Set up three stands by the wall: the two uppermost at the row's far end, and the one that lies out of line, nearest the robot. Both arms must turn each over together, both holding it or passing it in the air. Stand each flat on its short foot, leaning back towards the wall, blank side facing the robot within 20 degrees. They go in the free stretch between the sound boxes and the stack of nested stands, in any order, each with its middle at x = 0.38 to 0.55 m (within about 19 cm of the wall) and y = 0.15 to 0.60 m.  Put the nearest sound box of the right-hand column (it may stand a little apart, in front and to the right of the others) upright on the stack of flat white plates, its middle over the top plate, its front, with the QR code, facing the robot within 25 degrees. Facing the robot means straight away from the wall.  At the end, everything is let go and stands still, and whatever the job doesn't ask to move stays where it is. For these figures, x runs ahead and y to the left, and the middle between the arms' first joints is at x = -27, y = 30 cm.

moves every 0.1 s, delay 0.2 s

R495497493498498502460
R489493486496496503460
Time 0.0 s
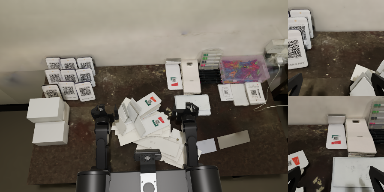C565 R560790376493538592600502506092e577802261 L450789373500536593600498501099e441802257

R478485472494492505460
R468484459490489508467
R459487454488488509483
R451489456488487511495
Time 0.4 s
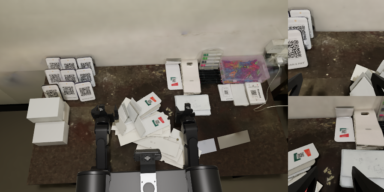C565 R553788367482549585598511515036e576802259 L450789373500536593600498501099e441802257

R445498460488487511500
R445506463488488510500
R443515467486489510500
R442519471486489510500e487500493
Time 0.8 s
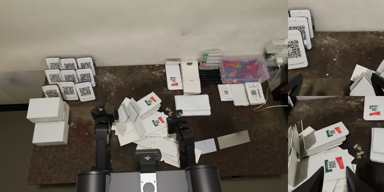C565 R531789348458563566591529529031e570803254 L450789373500536593600498501099e441802257

R448521478488491508500e497500498
R457525480490491504500
R474519486493494503500
R485513491495497502500e508499501
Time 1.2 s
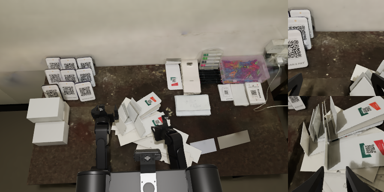C565 R514795341446566552584541534031e566803253 L450789373500536593600498501099e441802257

R493505497e510500504
R498503498
hold
R499498502
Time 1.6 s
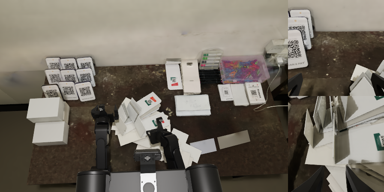C565 R510799338444568547583544534031e568803253 L450789373500536593600498501099e441802257

R500498502
R499498502
R499499502
R500499501
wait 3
R496502503
R493505505
R488511508501500500500
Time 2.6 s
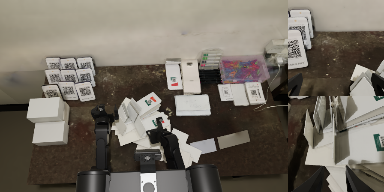C565 R510798338444568547583544535031e567803253 L450789373500536593600498501099e441802257

R484515511502500500500e503501511
R484517510e505501513
R488516508
R492514506
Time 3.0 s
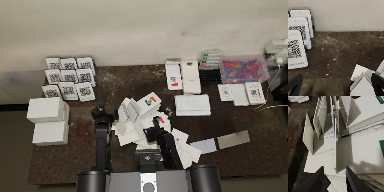C565 R504802343443566550582544536031e567803256 L450789373500536593600498501099e441802257

R492512505
R493507504
R494504503e504500508
R495501501e505500506
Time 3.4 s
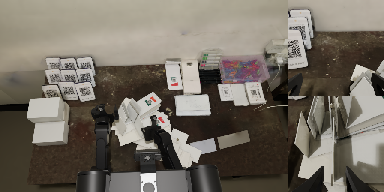C565 R503807345444567549583543535031e568803259 L450789373500536593600498501099e441802257

hold
R502502500500501499469
R501502499500501499469
R501502498500500499483
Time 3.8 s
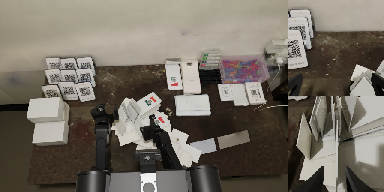C565 R501807345444566549582544535016e568803261 L450789373500536593600498501099e441802257

R500502498
R500502498
R501502499
R501500499
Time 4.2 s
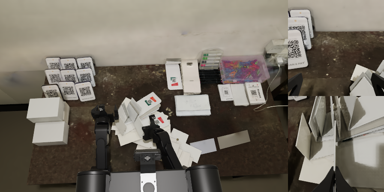C565 R501807345444566549583543535001e568803261 L450789373500536593600498501099e441802257

R501498499
R503486499
R506474498
R507456501503500501498e505500520
R508441505506500501498e506499531
R505442512516497496498
R501451514522495494498
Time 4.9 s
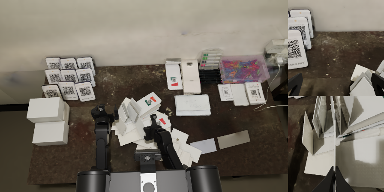C565 R505794345446568550584540536002e570803266 L450789373500536593600498501099e441802257

R499468516526493490498
R499474522531494486498
R498480522529495482498
R495482523528494482498e520491528
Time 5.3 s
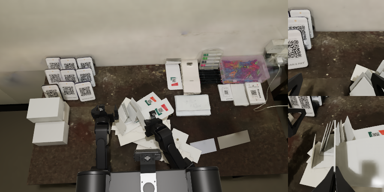C565 R505782351451554568585513551002e574801276 L450789373500536593600498501099e441802257

R495484526527496480498
R498486527527498478498
R493487527525498478498
R495488528524501476498
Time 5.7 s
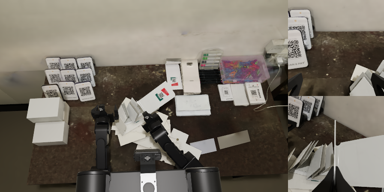C565 R503774362461531587578461549002e581798287 L450789373500536593600498501099e441802257

R494488530523503476498 L498489504500500494460
R494489530522503475498 L496479507499500489460
R494490532520505474498 L489455515500500482460
R496490534519507473498 L488438519501500474476
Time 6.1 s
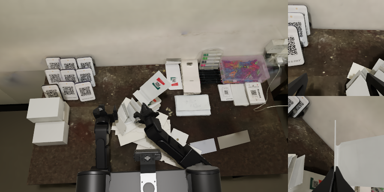C565 R501769374473508596558422523002e582793299 L450786374507540591599485499056e441802264

R494491534518508473498 L485429523501498472491
R493491535517510473498 L489431523498498469500
R492493537515511473498 L492432524496499468500
R489491538515512473498 L494433524495500467500
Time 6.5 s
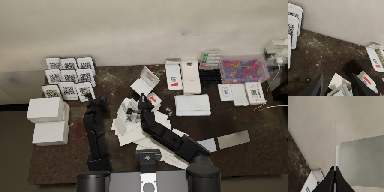C565 R501766385485491598527404495002e579787311 L446766381521539589587450501040e443799281

R490491539514514472498 L496438525493500468500e493466568
R490493540512515472498 L499445526490501467500e484460562
R490493542511516472498 L502456524489502476500
R490493543509517472498 L508460523490502478500
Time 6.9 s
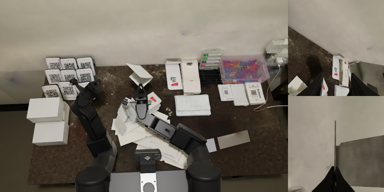C565 R498763399497472596483406472002e572779324 L444741390540533585551414510040e443788308

R490494543507517473498 L520478518492503487500e481473525
R490494543506517473498 L524489515496501496500
R492496535504514479498 L526498508498502499500
R494496527503511485498 L523501506e500496504
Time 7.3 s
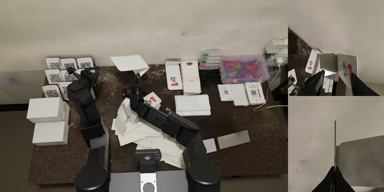C565 R495762415506459591440425471002e562769335 L449729397549530582530406517040e436777320

R496497513502506492498 L515500504e495496502
R496496505 L504500500
R496493500 L495498500
R495492500 L496498501
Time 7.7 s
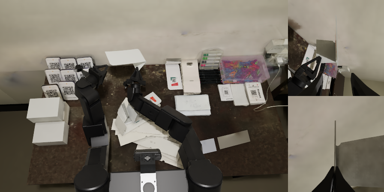C565 R494763422509456590428435476002e554763339 L457730399551530580529406517040e437776322

R495492500 L497499501
R495493500 L497498500
R497495500 L498498500
R499498500
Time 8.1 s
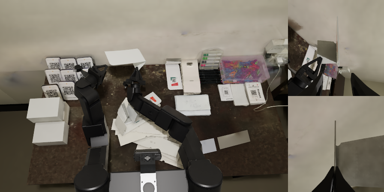C565 R493761422509456589428435475002e554763340 L456730399551531581529406517040e436775322

hold
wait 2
L503501505
L505502509
L513505517499501498500
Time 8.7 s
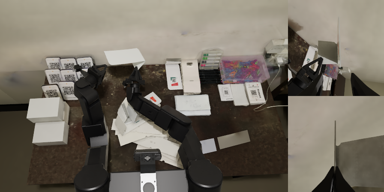C565 R493761422509456589428435475002e554762340 L455730399550530581530406517040e437775322

L520508524498501497500e507494507
L524509524497502496500e508494508
L517510521497501500500
L512508517
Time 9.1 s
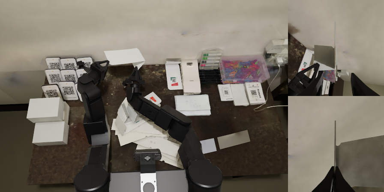C565 R493761422509455589428435475002e554762340 L460731407550530581529406517040e439774324

L516507512498502497500
L511506507499502498500
L508503504
L506502502499501498460e500499500
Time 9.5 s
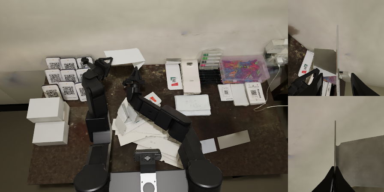C565 R493761422509455589428435475002e553762340 L462733412549531581530406518040e440772326

Re502496503 L506501501499501497460e500500500
Re502496503 L504501500500501499476
L503500500
L504501500
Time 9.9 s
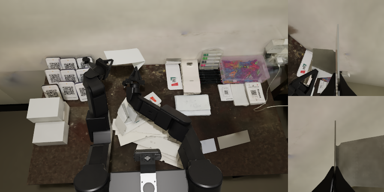C565 R493761422510455589428435475002e553762340 L463733413549530582529406518002e441772326

L503501500
L502501500
hold
hold
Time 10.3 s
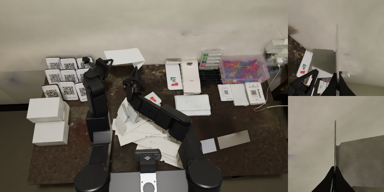C565 R493761422510455589428435475001e554761340 L463733413549530581528406518002e441772326

R499501500500499500529
R499500500500499500529
R500500500499500500520
hold
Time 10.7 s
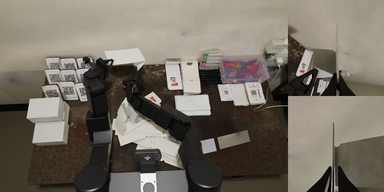C565 R493761422509455589428435474025e554761340 L464733413551530581528406518002e441772326

hold
hold
hold
R502501500
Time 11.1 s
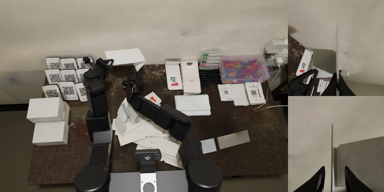C565 R493760422509455589428435474028e554762340 L464733413551530581528406518002e441772326

hold
R500505491
R498509483
R498515471499496505489
R499524461497492509489
R505523459495487517494 L503501500500502502498
R508513462494482525500 L506501500501503504498
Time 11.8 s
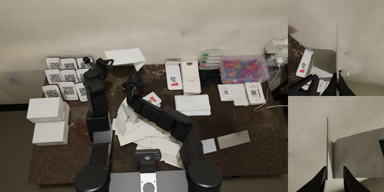C565 R494763412507457590437428471017e561767336 L464733413551530581528406518002e440772326

R511506465493481528500 L515504501503508513498
R514504467491481528500 L524506502505512521498
R513507469489482528500 L526510504507515527498
R513507470488483528500 L527509504509518528498
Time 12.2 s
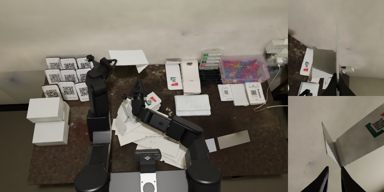C565 R498765400495470595478407470017e574775327 L473735413555537575549413507002e437770327

R511508472486484527500 L527514504508520528498e473476509
R512509473485485527500 L526517504508521527498e475474510
R512509475483487527500 L522521505509521526498
R511511476481488526500 L523523504508522525498
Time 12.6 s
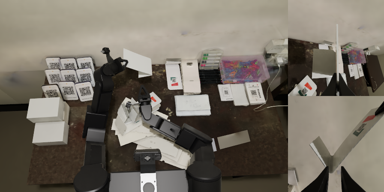C565 R502768392481485597518402489017e584780318 L485739414559549564574436480002e431764330

R510510478481489525500 L523528503507523523498
R510511479480491525500 L520528505509524522498
R510513481478493524500 L515532506508524521498
R508514482476493523500 L514534506508524520498
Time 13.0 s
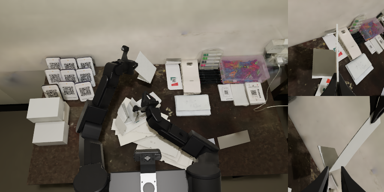C565 R505772385465506593551418525017e591784309 L498748415562561550576469443002e428755334

R508514484476495521500 L513536506508525518498
R509516485475496520500 L514539506508526517498
R508519486473497519500 L514543507507526516498
R510520488472499517500 L518544504507527514498
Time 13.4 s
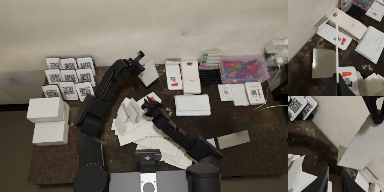C565 R506777379449527582568455557017e596786303 L505762415562571534550498414002e431745339

R508520490471501516500 L515543504506525512498
R506522491470502515500 L510542504504522511498
R503524493469503514500 L503534506502512508498
R502526494467504512500 L500525505500505505498
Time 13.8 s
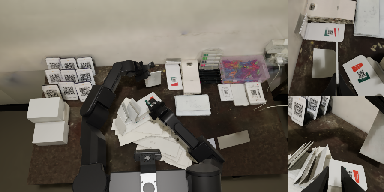C565 R509784374438549561572505569017e596788299 L514781416560578517507515401002e443733346

R501529496468504510500 L495519503500502504498
R500528498470505508500 L496512503499499503498
R495527502477504505500 L499503502500500500520
R489522506486503504500 L501500501501500501520
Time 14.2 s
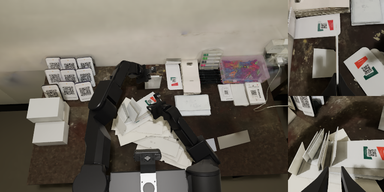C565 R509794371434565538572542555017e591790299 L513788416558580514504515401004e451728349

R490516507492502502500 L500499503502500501515
R492511506497501501500 L501499504
R495507504 L499500510505501502500
R496505501 L500498517507500502500
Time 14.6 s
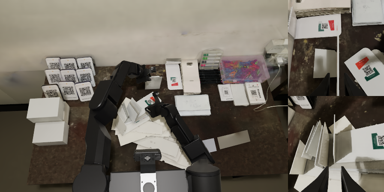C565 R506799373433566533573548549017e587791300 L513789418558580516504517402020e453726349

R497502501 L501497519508500501540
R497502500 L499499520508499502540
R497502500 L497501519507499502540
R497502500 L495501520507498503536
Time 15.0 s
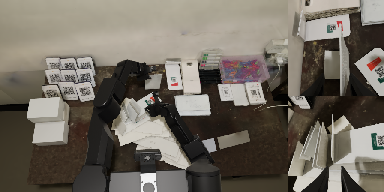C565 R506799373433567533573548549017e587791300 L514788424559577523503527404054e460723350

R498501500 L495500516506497503524e523493498
R499501500 L493500510505498502509
L492501506502499502500
L496500502
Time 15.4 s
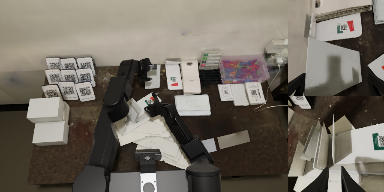C565 R506800373433566533572549549017e586791300 L513788430557575532504536407089e470719349

L496500501
L496500501
L496500502
L496500502
L497500502
L498500502
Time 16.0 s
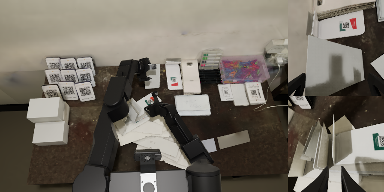C565 R506800373433566533572549549017e586791300 L513788430557576532504536407089e470719349

L498499501
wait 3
R497502501 L497496499
R495504502 L494491498
R490507504 L487482496
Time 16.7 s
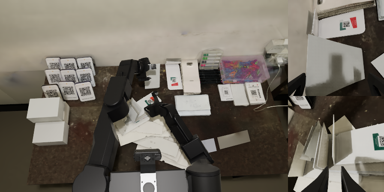C565 R505800373433567533573549548017e585792300 L512788430555577531503535407089e463720350

R486509506501499500500 L483472492501500497500e417517501
R483512507 L487475487501503495500
R485514507 L501480486500505495500
R487514506 L514488489500505496500
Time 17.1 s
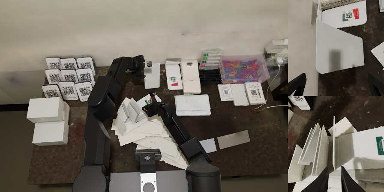C565 R500804376433566534572549549017e582792301 L501780429552578533505536407089e449721349

R488513505 L513493494500503496500
R490510505 L506497497
R492508504 L506498497
R496504503 L505498498
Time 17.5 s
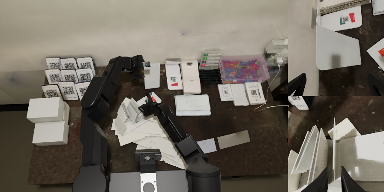C565 R496808378433566533572549549017e578792303 L503778427554578532503536407089e444722349

R497502502 L506497497
R498500501501500500482 L504499498
R498499500501500500482 L504501497
R499500499500499499495 L501502498
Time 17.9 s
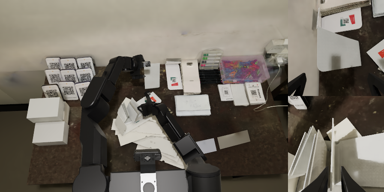C565 R495809379433566534572549549005e577792304 L504777427556577532503536407089e444722349

L501501499
hold
hold
R501499500
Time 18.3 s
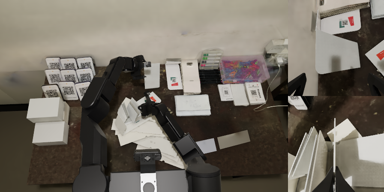C565 R495809378433566534572548549001e577792304 L505777426557576531503536407089e444722349

hold
R502490503
R504482505
R506468509504500501499
R508458513507500500499
R509458515517500498499 L498500500
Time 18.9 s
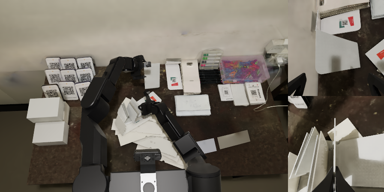C565 R495805379433567532572547551001e578791306 L505777426557576531503536407089e444722349

R508462515526499495499 L498500500
R505474506528497492499 L488494496498494497460
R501478505531496489499 L476488492496488495460
R500480504531497487499 L458482485494483489466
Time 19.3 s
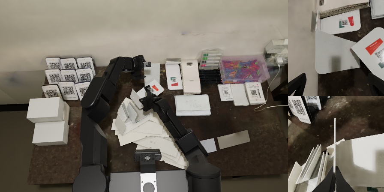C565 R497790386438556555574518565001e581789309 L503775426555577533510533406064e436727345

R499480505530498486499 L450477481492478486486
R499480506529499484499 L450471478493477485500
R498479507529500483499 L455467475493478484500
R498480509528501482499 L459465475493478482500
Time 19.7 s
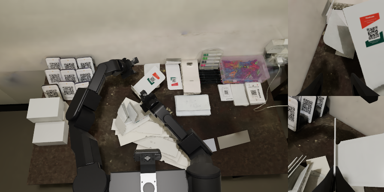C565 R497783390448537577572470563001e584786310 L481767419556571543549513414040e416740334

R498482509526503481499 L459466476493477482500
R499485512525505479499 L461469476491477481500e474529464
R499488513523506478499 L465469476492478479500e481528467
R498490515521508477499 L471469478492479477500
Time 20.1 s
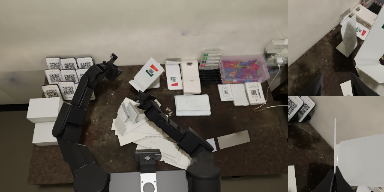C565 R497774394461514591559428537001e583783315 L463755412556562555578483440040e403751320

R497489516521509476499 L471470478491479479500
R494490517519510476499 L474470481492479478500
R495491518517512476499 L480471480493481476500
R496492520516513475499 L484474482492482475500
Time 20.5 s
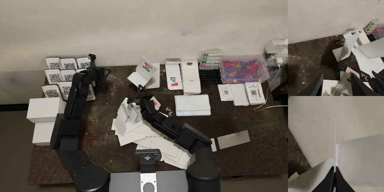C565 R497769400478493597531405500001e579778323 L451745405554551566581448474040e400759312

R496492521515514474499 L489473483492483475500
R496493522513515474499 L499473485492484473500
R495493523512516474499 L503475485493485472500
R495492524510518473499 L509479488494488474500
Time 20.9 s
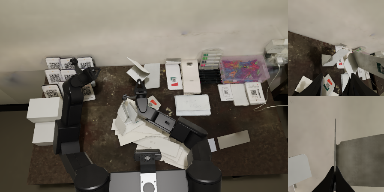C565 R496765406491477597496403477001e573772330 L443737400551543575562422503040e403765310

R495494525509519473499 L514481491495490477500
R494493525508518474499 L525485497498495485500
R495496527505518474499 L533486501502498493500
R497496522503514479499 L529490502502500497500
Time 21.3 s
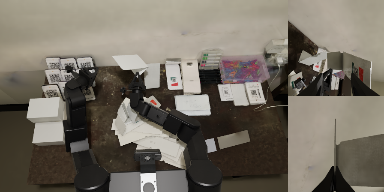C565 R494762415505462593452418469001e563764338 L447732398550534580533407519040e413770314

R498497517502511485499 L527494501501503499500
R500499508501506493499 L516497500
R499501503 L509496499
L506498499
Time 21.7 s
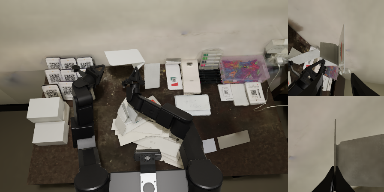C565 R493760422510457590430433475001e555759342 L454730399550531581529406518040e419770318

L506498499
L506498499
L506498499
L505497499
L503497499
L502498499
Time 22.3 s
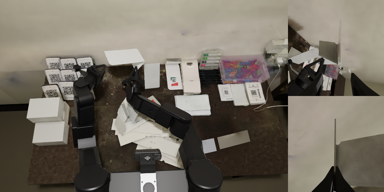C565 R493760422510457590430433476001e554758342 L455730399550531580530406518040e420770319

hold
hold
hold
hold
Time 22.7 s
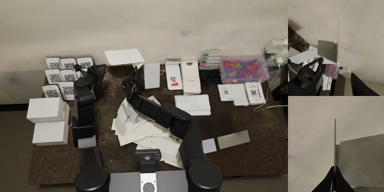C565 R493760422510457590430433476001e554758342 L455730399551531581530406518040e421770319

L503502504
L506503509
L512506518
L514510525
L515512525
L513513523
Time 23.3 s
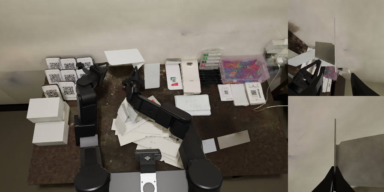C565 R493760422510457590430433476001e554758342 L460730406550530581530406516040e425770322

L509511519
L506510515
L503508509
L501506506
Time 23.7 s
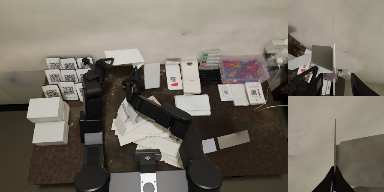C565 R493760422510457590430433476001e554758342 L464732411551530581530406516040e429770324

L499504504500500500460
L499503503500500500460
L499504502499499500476
L499504502
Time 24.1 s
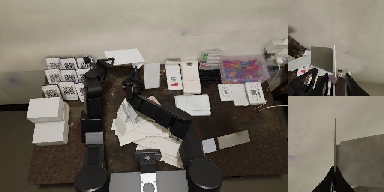C565 R493760422511456589430433475001e554758342 L464733412551530581530406516003e430770324

L499503501
L499503501
L499503501
L500502501
hold
R499501500500500500529
R499502500500500500529
R500502500500500500521
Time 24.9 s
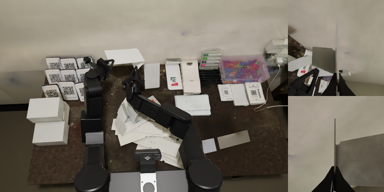C565 R493760422511456589430433476017e554758342 L464733413550530581530406516002e430770324

R501502500
hold
hold
hold
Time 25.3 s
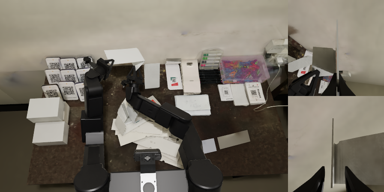C565 R492760422511456589430433475028e554759342 L464733413550530581530406516002e430770324

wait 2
R500505492
R498508484
R498514470499496505488
R500517462498493509488
R506514461496487518493 L499500500500502502499
R510506463495482525500 L500501501501503504499
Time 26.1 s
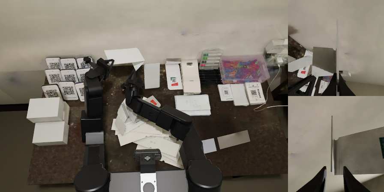C565 R493764411509459591438426472016e560764338 L464733413550530581530406516002e430770324

R515500465494482528500 L500504503503507513499
R516498467492482529500e537526469 L499507504504511520499
R513499469490483530500e532526467 L496509506506514526499
R514502469488484530500 L499509507508518528499
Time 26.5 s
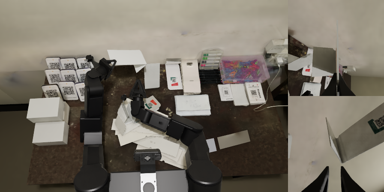C565 R497766401498469595473409470016e572773330 L467735413555535576545411508002e425767324

R513501472487485528500 L499515507508519529499
R515501473486486528500 L498519507508518528499
R512501474485487529500 L498522507508520526499e483479503
R511503474483489528500 L499523507507521524499
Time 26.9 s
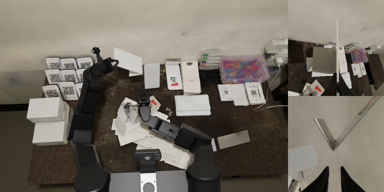C565 R501769390484489598519402492016e583780319 L470739414560548564575437478002e414757325

R510503476482491526500 L499526508507521523499
R510503477481491526500 L498528508508522523499
R509504479480493526500 L498532508508523521499
R510506480479495524500 L499535507508523520499
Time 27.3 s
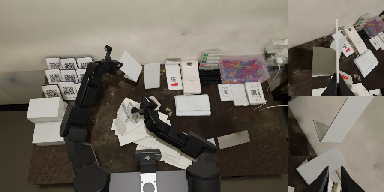C565 R503774381468511594553420528016e590785309 L475748415563561549575470442002e411750327

R507507481477496523500 L499538507507523518499
R508507482476497522500 L503538507507526517499
R507508484476499521500e501510478 L507541508507526515499
R508511485475500519500e498510478 L513542506506527513499
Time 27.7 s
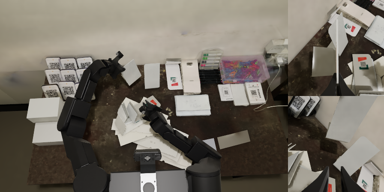C565 R505779374453533582571459557016e593788301 L476763415561572534549499413002e414741333

R504513486472501519500 L510543504505524512499
R501511487472502517500 L507540505504521510499
R499511489472504516500 L503530504502513506499
R500515489470505514500 L502520503499505503499
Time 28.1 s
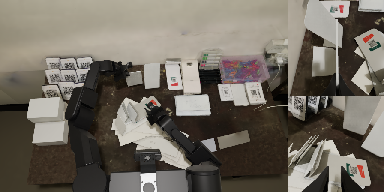C565 R506787367442555560576510564016e592791295 L483782416559579517507516401002e426732342

R497517492473504511500 L497515502500502503499
R496519498477505508500 L496511502
R492519502485504505500 L498504502500500501521
R490515506493502503500 L498503501500500502521
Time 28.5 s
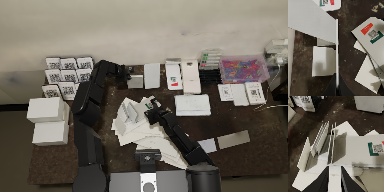C565 R505794363438567541576541550016e586794294 L483788416558580514504515401004e431728345

R493511505497501501500 L500499504502500501515
R496506504 L500498506
R498501502 L499499511505500502500
R498499501 L500498518507500502500
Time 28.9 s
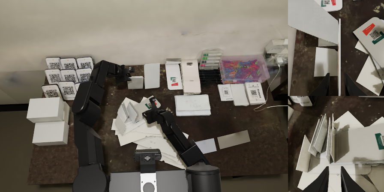C565 R503798365437568538577544547016e583795294 L483788418558580517504518402021e433727346

R498498501 L500499518507500502540e517485506
R498498501 L499499520508499502540
L497500519507500502540
L494502518506499503535
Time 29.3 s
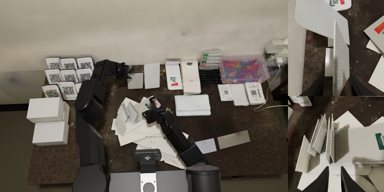C565 R502798365437568538576545547016e583795294 L484788425559577525504528404054e438724347

L496500515505498503523e518493503
L496499510504499502509
L491495504
L489490499
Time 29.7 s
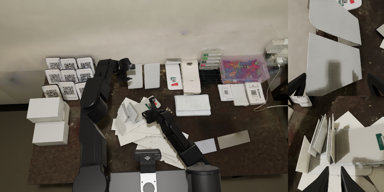C565 R502798365437568538576545547016e583795294 L483788430558575531504535406088e442722348

L485477494
L477470493
Re505497503 L479473494
Re505497503 L488478495
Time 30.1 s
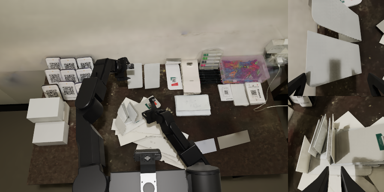C565 R502798365437568538576545547016e582795294 L478783428555578531503535406088e435721347

L498486497
R503501499 L502491499
R503501499 L498495501
L497495501
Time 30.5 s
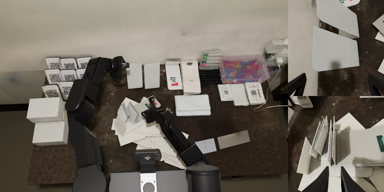C565 R502798365437567539576544547016e583795295 L476779426556577531503536407088e427721345

L496495501
L496495501
L497496501
L498497501
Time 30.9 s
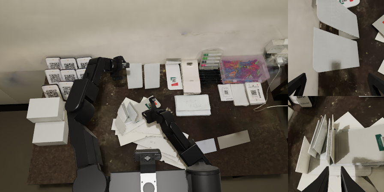C565 R502798365437568539577544547016e583794295 L475778426556577531503536407088e427721344

L499497501
L499498501
hold
hold
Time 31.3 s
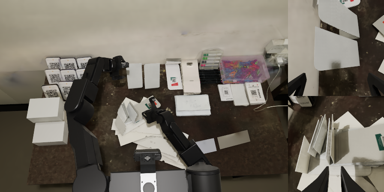C565 R502798365437568539577544547016e583794295 L475778426556576532503536407088e427721344

hold
R497500503
R495501506
R489501513501500498500
R484503518501500497500
R482504516501499498500
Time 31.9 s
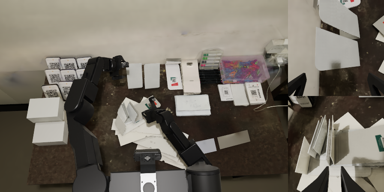C565 R500798367438568539577542547016e582794298 L475778426556576532503536407088e426721344

R486507512500500498500
R493508507
R493505504
R496502503
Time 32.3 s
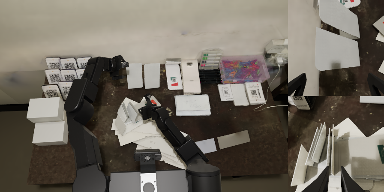C565 R497800371440569540578541548016e579793301 L475778426556576532503536407088e426721344

R497501502
R496500502
R496500502
R496499502
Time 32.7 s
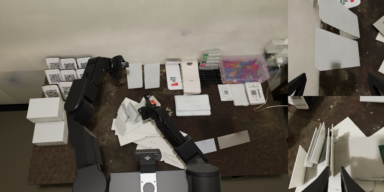C565 R496801371440569540578541547016e578793302 L475778426556576532503536407088e426721344

R497499502
R498499501
hold
hold
R499502500
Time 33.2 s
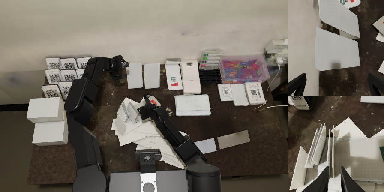C565 R496801372440569540578541547016e577793302 L475778426556576532503536407088e426721344

R499503500
R498507498
R497509497
R496512495
R496513495
R498513493
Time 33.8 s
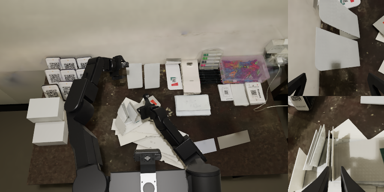C565 R495802372440568541578540548016e577793302 L475778426556576532503536407088e426721344

R499512492
R500510492
R500509493
R500508494
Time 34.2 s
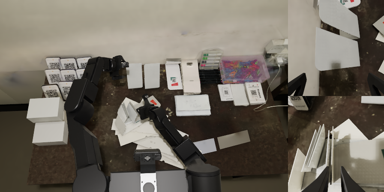C565 R494803372440568541578540548016e577794301 L475778426557576532503536407088e426721344

R500508494
R500506495
R500503497
hold
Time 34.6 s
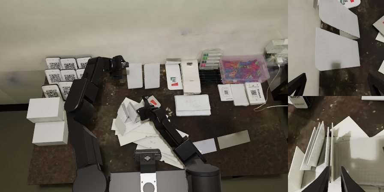C565 R494805371440569540578540548016e577794300 L475778426557576532503536407088e426721344

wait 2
R501501500
R502501501
R505501503
R508502504
R509502505
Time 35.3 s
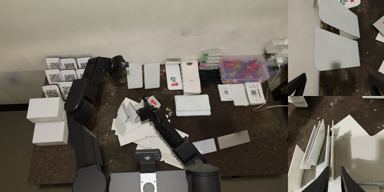C565 R494805371440569540578540548016e577794300 L475778426557576532503536407088e426721344

R510502506
R504503506500501500493
R500505506500501499493
R497506505
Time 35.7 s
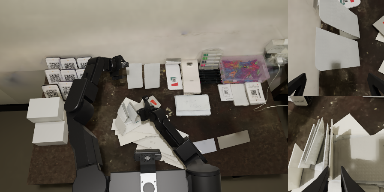C565 R494806371439569539577540549014e577794300 L475778426557576532503536407088e426721344

R494505505
R494502504
R496500503
R499498504501500500490
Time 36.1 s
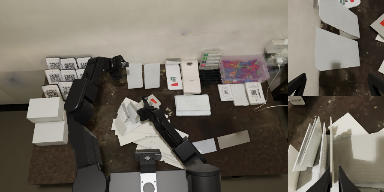C565 R493809371440570539578540548010e576794300 L475778426556576532503536407088e426721344

R499497503501500501490
R500497503
R501498503
R501498503
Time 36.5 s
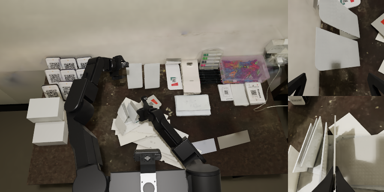C565 R493809372440569539578540548002e576794301 L475778426556576532503536407088e426721344

R502493504
R503488505
R505474508
R507461512503500500498
R507453518513499498498
R506452518520497497498
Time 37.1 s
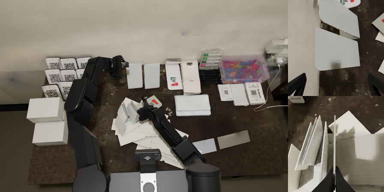C565 R494802373441571539578539548002e577793303 L475778426556576532503536407088e426721344

R506463514526495492498 L497496498498497499460
R504471512532494488498 L494493495497494497460
R500474509532493487498 L485481490495486491466
R501475510531494485498 L478479481492479487486
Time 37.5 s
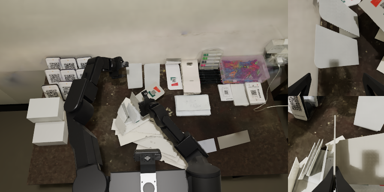C565 R496791379445559558578513561002e580790307 L473775426555577533509534406054e422724341

R501474512531496483498e509490511 L473476477492476484500
R500474512531497482498e506491511 L476470474492476482500
R498478511528498482498 L482466474493478483500
R500480514527500479498 L487463474493479482500
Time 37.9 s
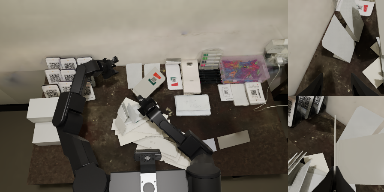C565 R496782385454536581571460558002e584786311 L459766418556569545556509418040e405738328

R501482517526502478498 L488466475493479481500
R501483518525504477498 L489467475493479480500e485527471
R501485519523506476498 L490469475492480479500e491527474
R500485521523507475498 L494467477492480477500
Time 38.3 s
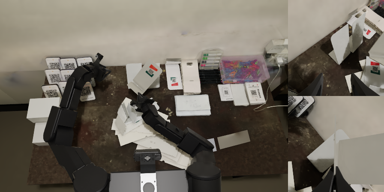C565 R496775389464515592556425534002e584782316 L451755412555562556579482442040e396747316

R499485522522508474498 L493468479492480478500
R496486522519509475498 L494468479493481477500
R495486523518511474498 L497471480493483475500
R496486524518513473498 L501472481493483474500
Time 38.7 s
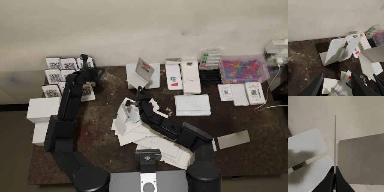C565 R496769398481491598521402495002e579775326 L444744404553551568580443481040e396756309

R496487525516514473498 L507473483493484473500
R497488527515515473498 L512472484494486472500
R497487528514516473498 L514475487495487473500
R497488529512517473498e473480520 L516477488496489474500
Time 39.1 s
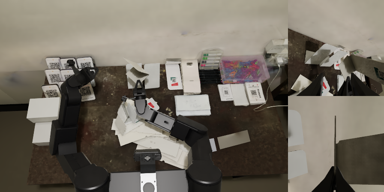C565 R495766407495472596478407471002e571768334 L442735399549540577553416510040e402763309

R496488530510518473498e470479519 L527483493498494482500
R497490531508519473498 L534486498500498489500
R496489527506515477498 L533489501501501495500
R498490523505512482498 L529490502503502498500
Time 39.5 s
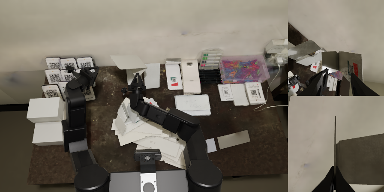C565 R494763417505459591438427471002e561761340 L449732398549533581530407520040e412768314

R500492513503507490498 L519494501e517503509
R500494507502503496498 L514497499
R501493503 L511496498
R499492502 L507496498
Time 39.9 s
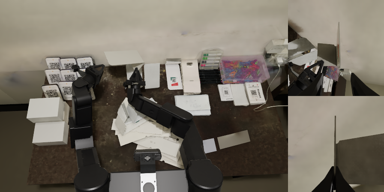C565 R494763422508456589427436475002e555757343 L453731400549532581530406519040e417769317

R498491501 L507496498
R498490501 L507496498
R498492501 L507496498
R498495501 L505497499
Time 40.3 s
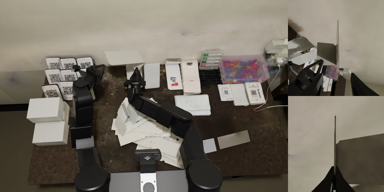C565 R494762422508455589426437475002e554757343 L454730399550531581530406518040e418770318

R498499500 L503498499
hold
hold
hold
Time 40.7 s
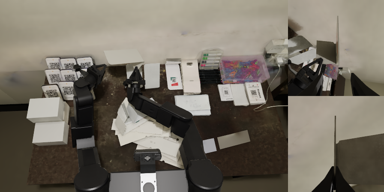C565 R493761422508454589427437474002e554756343 L455730399550531581530406517040e419770319

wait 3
L502502505
L505503509
L510506518498500500500
L512510526496499500500
L513512528496499500500
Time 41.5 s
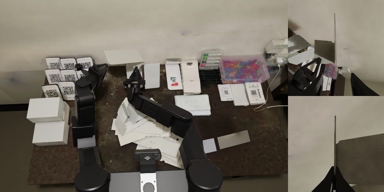C565 R493761422508454589427437474002e554756343 L459730403551530581530406516040e422769321

L512513525497500500500
L507513519497499500500
L504512515497498500500
L502508510
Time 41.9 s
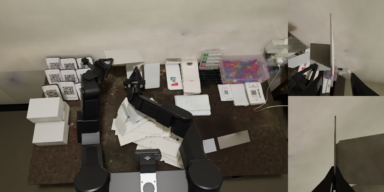C565 R493761422508454589427437474002e554756343 L463732410551532580530406518040e426768324

L501506507
L497504505499499500460
L497504504499499500460
L497504503499499500476
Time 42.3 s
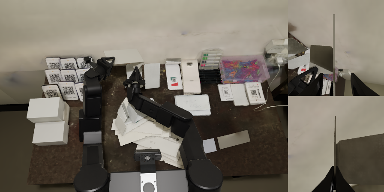C565 R493761422508454588427437474002e554756343 L464733413551532580530406519014e428768325

L497503503
R500502499 L498503502
R500502499 L498503502
R500502499 L497503502
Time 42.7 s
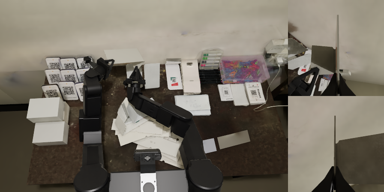C565 R493761423508454588426438474002e554756344 L464734413551532580530406519002e428768325

R500502499 L498502502
R500502499 L499502501
R500501499500500500528 L499502501
R500501499500500500528
R500501499500500500520
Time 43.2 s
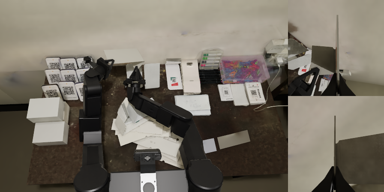C565 R493761423508454588426438474017e554756344 L464734414550533580530407520002e428768325

hold
hold
hold
hold
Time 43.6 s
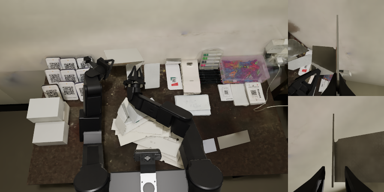C565 R493760422508453588426438474028e555757343 L464734414550533580530407520002e428768325

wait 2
R499505492
R499509485
R498514476497495503532
R503515472496491505531
R509507475493483511518e542518485 L498500500500501502499
R510501479490477515500e549513485 L497500500501503504499
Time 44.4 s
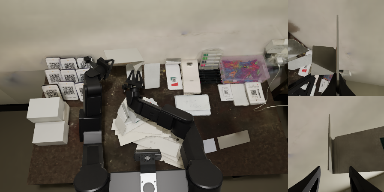C565 R492765413501457590432433469057e562761340 L464734414551533580530407519002e427768325

R515492482489477519500 L488502501503507512499
R514488486488476520500 L478505504505510519499
R513487486486477520500 L468509507506513525499
R512489486484477519500 L469513506506517527499
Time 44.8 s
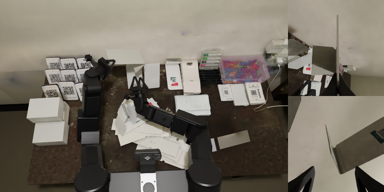C565 R495765407478471593461415464058e578764336 L463734413554536576545411509002e420764323

R511490487483479519500 L471518507507518528499
R512489489482481518500 L472520507507518526499e470476493
R509489489479482518500 L475523507506519524499e477477496
R509490489478484517500 L476524508507519523499
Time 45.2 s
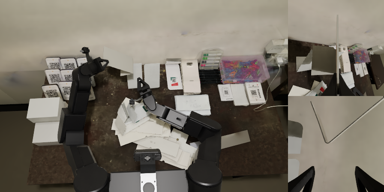C565 R497763401452490587495401485058e592762332 L455739413560549563574437479002e405754320

R507489490478485515500 L476527507507520523499
R506491491476486514500 L478529507507521521498
R506488494475488513500 L482533507507521519498
R505486497474489512500 L483535507507522519498
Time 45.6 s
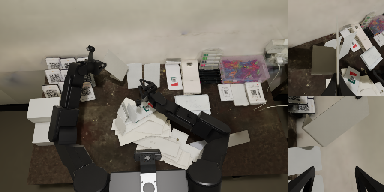C565 R497764395431510572516405527058e601760329 L452748414562561549576469442002e400746321

R503481500475490511500 L486537507507523517498
R503482503474492509500 L491537508507523515498
R504487506472494507500e498488509 L501541506506526514498
R504489507471495505500e494489511 L506543505506527512498
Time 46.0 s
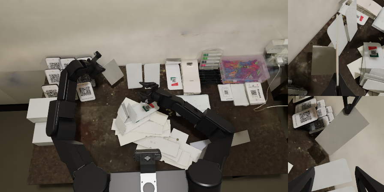C565 R495762388416527548518431570058e604756329 L448762414560572535551499414002e403737327

R498489507470496504500 L506540505504523508498
R494489508470497502500 L508533503503521504498
R495491509474498501500 L504527502503516506498e531463521
R496495509478499500500 L501526500502512508498e528479515
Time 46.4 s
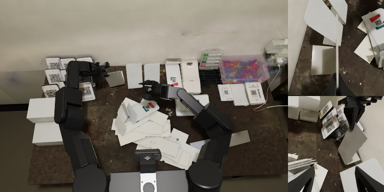C565 R495761386412542522512474596058e601752333 L452779415561577520515513402002e414728337

R497498506485499499500 L496523499500505507498
R498497507494500499500 L495515499
R499494506 L495508500500498500520
R500494505 L497506500500499501520
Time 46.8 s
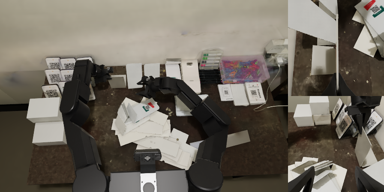C565 R493762386412547510510497599058e597749337 L453786416557581515503516401004e422721343

R499493505 L499503501501500499515e503498501
R499493504 L498502504
R499493505 L492504509503499503500
R500494503 L495498518507498502500
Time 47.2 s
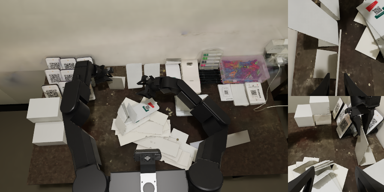C565 R493761387412547510510497599058e597748338 L453789416558580516503517402020e424721343

R500497502 L499497519508499501540
L498499520508499501540
L496500520507499501540e533494510
L495500520507499502536
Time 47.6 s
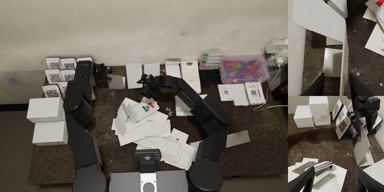C565 R493760387412547511510496599058e597747338 L453788423558578524503527404054e429720345

L496499516505497502523
L492500511503497502509
L486496505502498501500
L484492500
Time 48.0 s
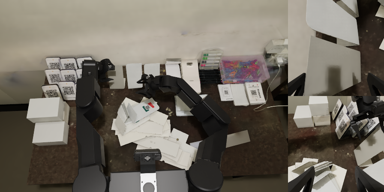C565 R493760387412547511510496599058e597747338 L454788429558575531503536407088e438718348

L478481496
L469471493501498503500
L458465485501498502511
L460470481500497506511
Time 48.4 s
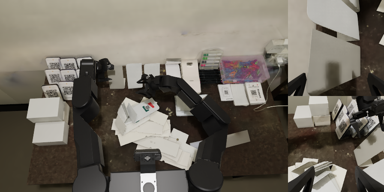C565 R493760387412547511510496599058e597747338 L444783425552580531505533406091e426717343

L462481478499496511506
L456492477497493514500
L447508476497491514500
L442521475496489515500
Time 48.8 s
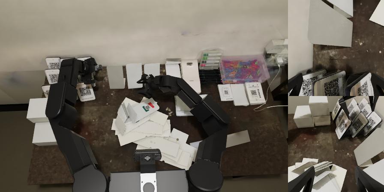C565 R493760387412547511510496599058e597747338 L426778416531590531508530405098e405719333

L448528476496490514500
L455527482498491512500
L470520488499494508500
L480514491499496504500e493500494
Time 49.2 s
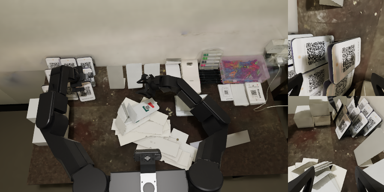C565 R493760387412547511510496599058e597747338 L407788407507596527515526405098e397723326

L489505497e496496497
L489502496499500503500
L493497499
L492497499
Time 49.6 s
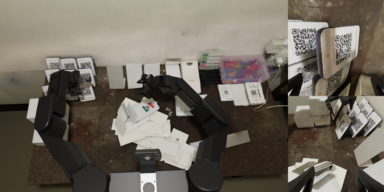C565 R493760387412547511510496599058e597747338 L405792406506596527516526405098e396724325

L493498499
L493498499
L494498499
L496498500
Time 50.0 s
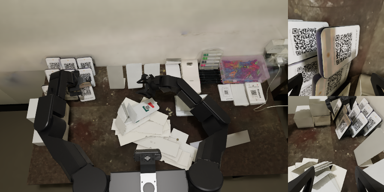C565 R493760387412547511510496599058e597747338 L404792406505596527517526405098e396724325

hold
hold
hold
hold
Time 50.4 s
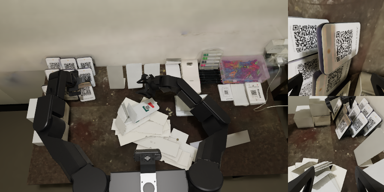C565 R493760387412547511510496599058e597747338 L403791406505596527517526405098e395724324

L500506501
L501511502
L503524504499499500500
L502535506
L508541505497499499500
L509542504496499499500
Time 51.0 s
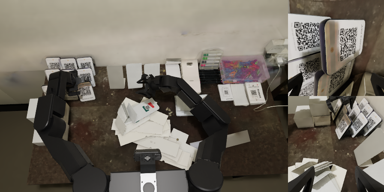C565 R493760387412547511510496599058e597747338 L402798409505595529517528406098e399725327

L504532501497499500500
L501523498497498500500
L502514492498499498460
L505511486498500498460
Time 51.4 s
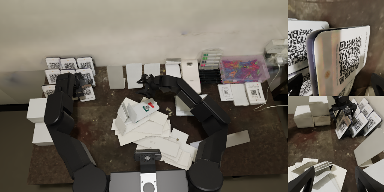C565 R493760387412547511510496599058e597747338 L403806410506596528517527405098e404727331

L512509480500502492472
L509507475500502488492
L507508476500504485500
L510506481501505481500
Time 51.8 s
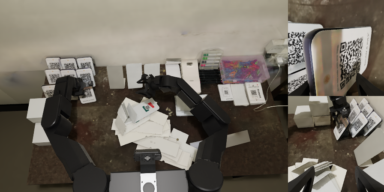C565 R493760387412547511510496599058e597747338 L405808404516594529519526405055e398730326

L510505486502505482500
L506507486501505483500
L502509487499503489460
L498510491498500495460
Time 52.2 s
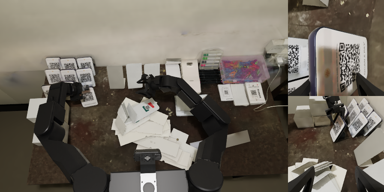C565 R493760387412547511510496599058e597747338 L410807400542585531517526405055e394731321

L497509492498500497460
L496509492498499500462
L496500490498499501462
L496491487498499501462
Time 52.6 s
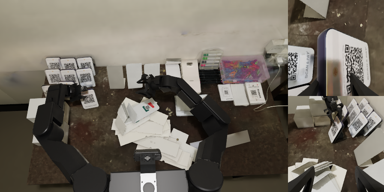C565 R493760387412547511510496599058e597747338 L411806399546583531517526405038e391730319

L498478485
L502467487500500498466
L513455492501503498468
L523446496502505497470
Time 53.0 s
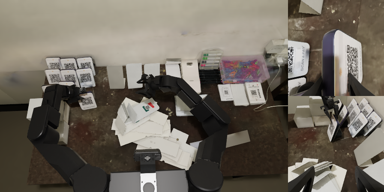C565 R493760387412547511510496599058e597747338 L409800391543587526518520404031e387728314

L534440502504507496470
L538439503505507497470
L541447501504507498490
L544453499503508498490
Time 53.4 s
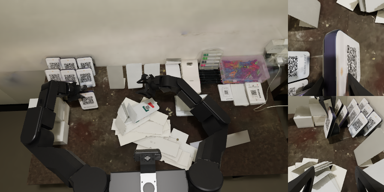C565 R493760387412547511510496599058e597747338 L419783390546586522512519403031e384724311

L548461498501508499490
L554468498501508499490e512476517
L561477498501509499490e517480521
L565480496500510500490
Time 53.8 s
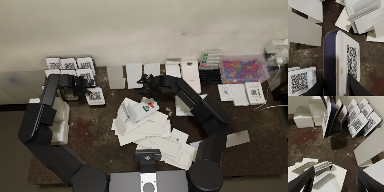C565 R493760387412547511510496599058e597747338 L434768389548585520505520402031e386718314

L568485497500510499490
L568487498501509498490
L561490498500507498490
L553492498500507498490
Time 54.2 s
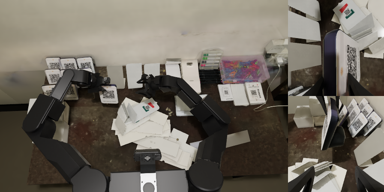C565 R493760387412547511510496599058e597747338 L460764389549586514495519402031e394713323

L536492500501505498490
L524493500500503498490
L513492500
L509492502
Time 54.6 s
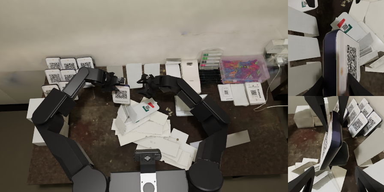C565 R493760387412547511510496599058e597747338 L470764389550586511490518402031e399713328

L509492501
L509493501
L509493501
L509493501
L508493502
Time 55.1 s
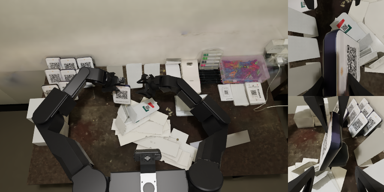C565 R493760387412547511510496599058e597747338 L471764388550586510490518402031e400713329

L504495502
L501496501
L500497501
L500498501
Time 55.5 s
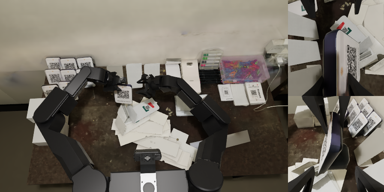C565 R493760387412547511510496599058e597747338 L472763388550586510489518402031e400713330

L500498501
hold
hold
hold
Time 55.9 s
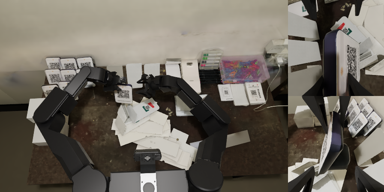C565 R493760387412547510510497599058e596747339 L472762389551585510489518402031e400713329

R496502500498500499500
R492505499495500499500
R484511498490499497500
R479517498486499495500
R476519499485500495500
R477518499486500495500
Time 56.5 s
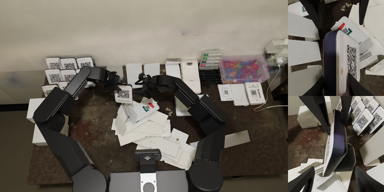C565 R486764386415552502509512599058e590747341 L472762389551585511489518402031e400713329

R484515500490500496500
R490510502494501498500
R498505502497501499460
R501503501499500499460
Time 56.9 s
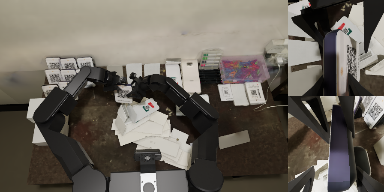C565 R480768385417555495510524597051e584747344 L472762389551585511489518402030e400713329

R501502500499500499460
R500502499499499499476
R499502498500499500477
R499502498500500500477
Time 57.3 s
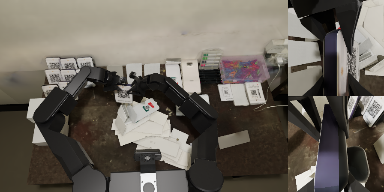C565 R481769386417556495511525596023e583747344 L473762388551585510489518402030e400713329

R499503497500499499477
R500503497
R500502498
R500502498
R500502498
R500502498 L500501501500500500526
R500502498 L500500501500500500526
L499500500500500500522
R500493503 L499505499499500501505
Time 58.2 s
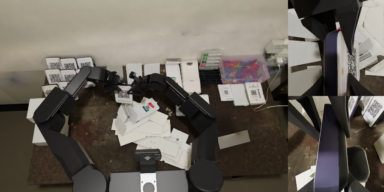C565 R481771385419559493510525596023e583747344 L473761389552585511490519402050e400713329

R500492504 L499507498
R500494503 L499506498
R500496502 L499505498
R500498501 L499503499
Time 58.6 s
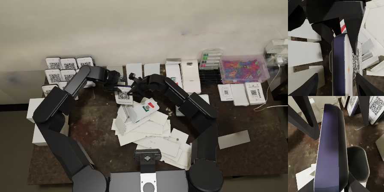C565 R481770385418557494510525596023e583747344 L473760389552585512490520402054e400712329

L498502499
R503499500 L493492498
R507499500 L488483497
R524498500 L480471498
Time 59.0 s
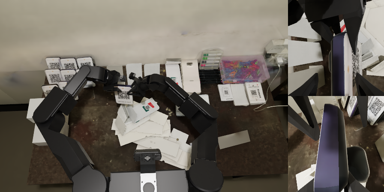C565 R481770385418557494510525596023e584747344 L473760389552585510489518402054e399711329

R542499500 L473462498
R560502502e541503480 L477471500
R566503501e543503476 L484483500
R565505499499503501490 L493494499
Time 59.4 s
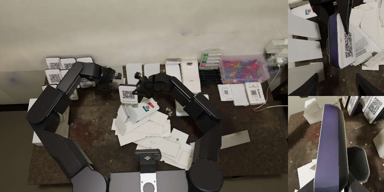C565 R494768386418557494509523597023e593746340 L466748388552585511489520403054e397705327

R565506499 L494499499
R566507499 L496498500
R567510501 L496498500
R568515503498503499490 L496498500
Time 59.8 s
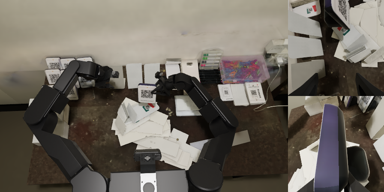C565 R522768385417556494508522597023e609745331 L465747387552585511489519402054e396703325

R570519504498504499490 L496498500
R569523505498505499490 L497498500
R568525505498505499490 L498499499
R566530506497505499490
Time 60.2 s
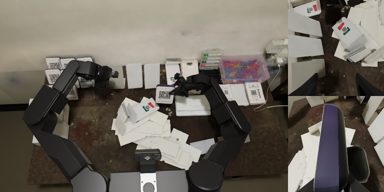C565 R547773386417556494507521598023e618742326 L464747387551585511490519402054e396703325

R565535506497506499490
R560543507497506499490e492512502
R543539506496510497490
R526534504496508500490
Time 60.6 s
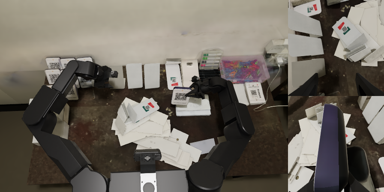C565 R569783388419558496509519598023e619742324 L464747387551585511490519402054e396703325

R513519501499499503490e495443528
R517522504500497505490e485441539
R534528506501496499490e469446549
R540527508e464466542
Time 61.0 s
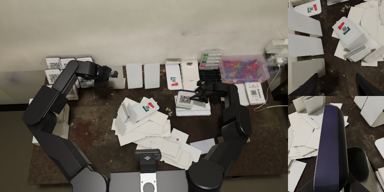C565 R570796388416555498513524596023e616741327 L464747387551585511490519402054e396703325

R535530502499497496490e460485536
R521520502498498496490e467497525
R507509506499501496490
R505502507502501498516
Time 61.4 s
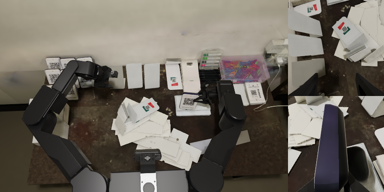C565 R579806390416554497512523597023e606733338 L464747387551585511490519402054e396703325

R508501506503501497516
R509502509507501496515
R507503511510501497500
R508503509509501498500
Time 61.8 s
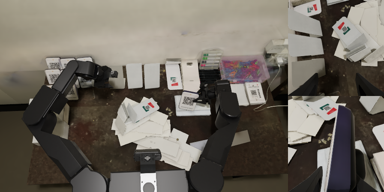C565 R579807393417556500512518598037e603733340 L464747387551585511490519402054e396703325

R508506506507501498500e505500497
R507509501504501498540
R508510495500500496540
R510508494499501497527
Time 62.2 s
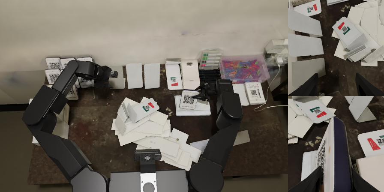C565 R578805398417555508513504599061e605733339 L464747387551585511490519402054e396703325

R510506494499501498508
R516498494499502495500
R522489494500504492500
R531475494502505490500
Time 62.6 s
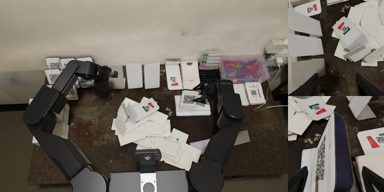C565 R581805398421560509515504599078e611731335 L464747387551585511490519402054e396703325

R535469494502505489500e538478470
R525473496503503492500e525480480
R518482497502501492500
R509496496499500496500
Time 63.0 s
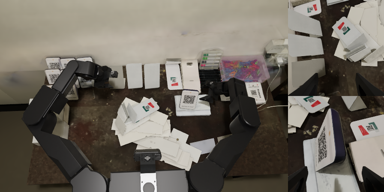C565 R592794397429568517522499598078e620727328 L464747387551585511490519402054e396703325

R505501497
R506502499
R505503499
R505503499
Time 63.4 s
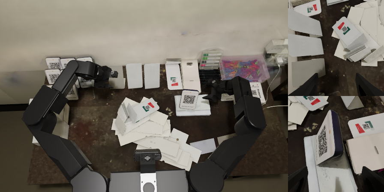C565 R592793397430569517521498598078e623724326 L464747387551585511490519402054e396703325

R505503499
R504502499
R504501500
R503501500
R502501500
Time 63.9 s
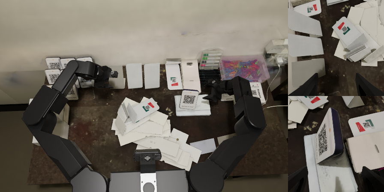C565 R593793396431570516521498598078e623724326 L464747387551585511490519402054e396703325

hold
hold
hold
hold
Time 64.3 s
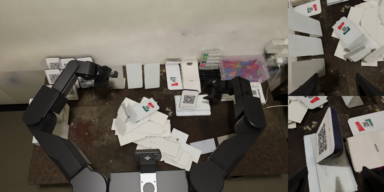C565 R593793396431570517522498598078e623724326 L464747387551585511490519402054e396703325

hold
hold
hold
hold
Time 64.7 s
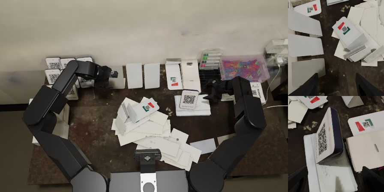C565 R593793396431570517522498598078e623724326 L464747387551585511490519402054e396703325

hold
hold
hold
hold
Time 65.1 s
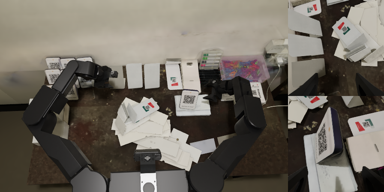C565 R593793396431570517522498598078e623724326 L464747387551585511490519402054e396703325

done
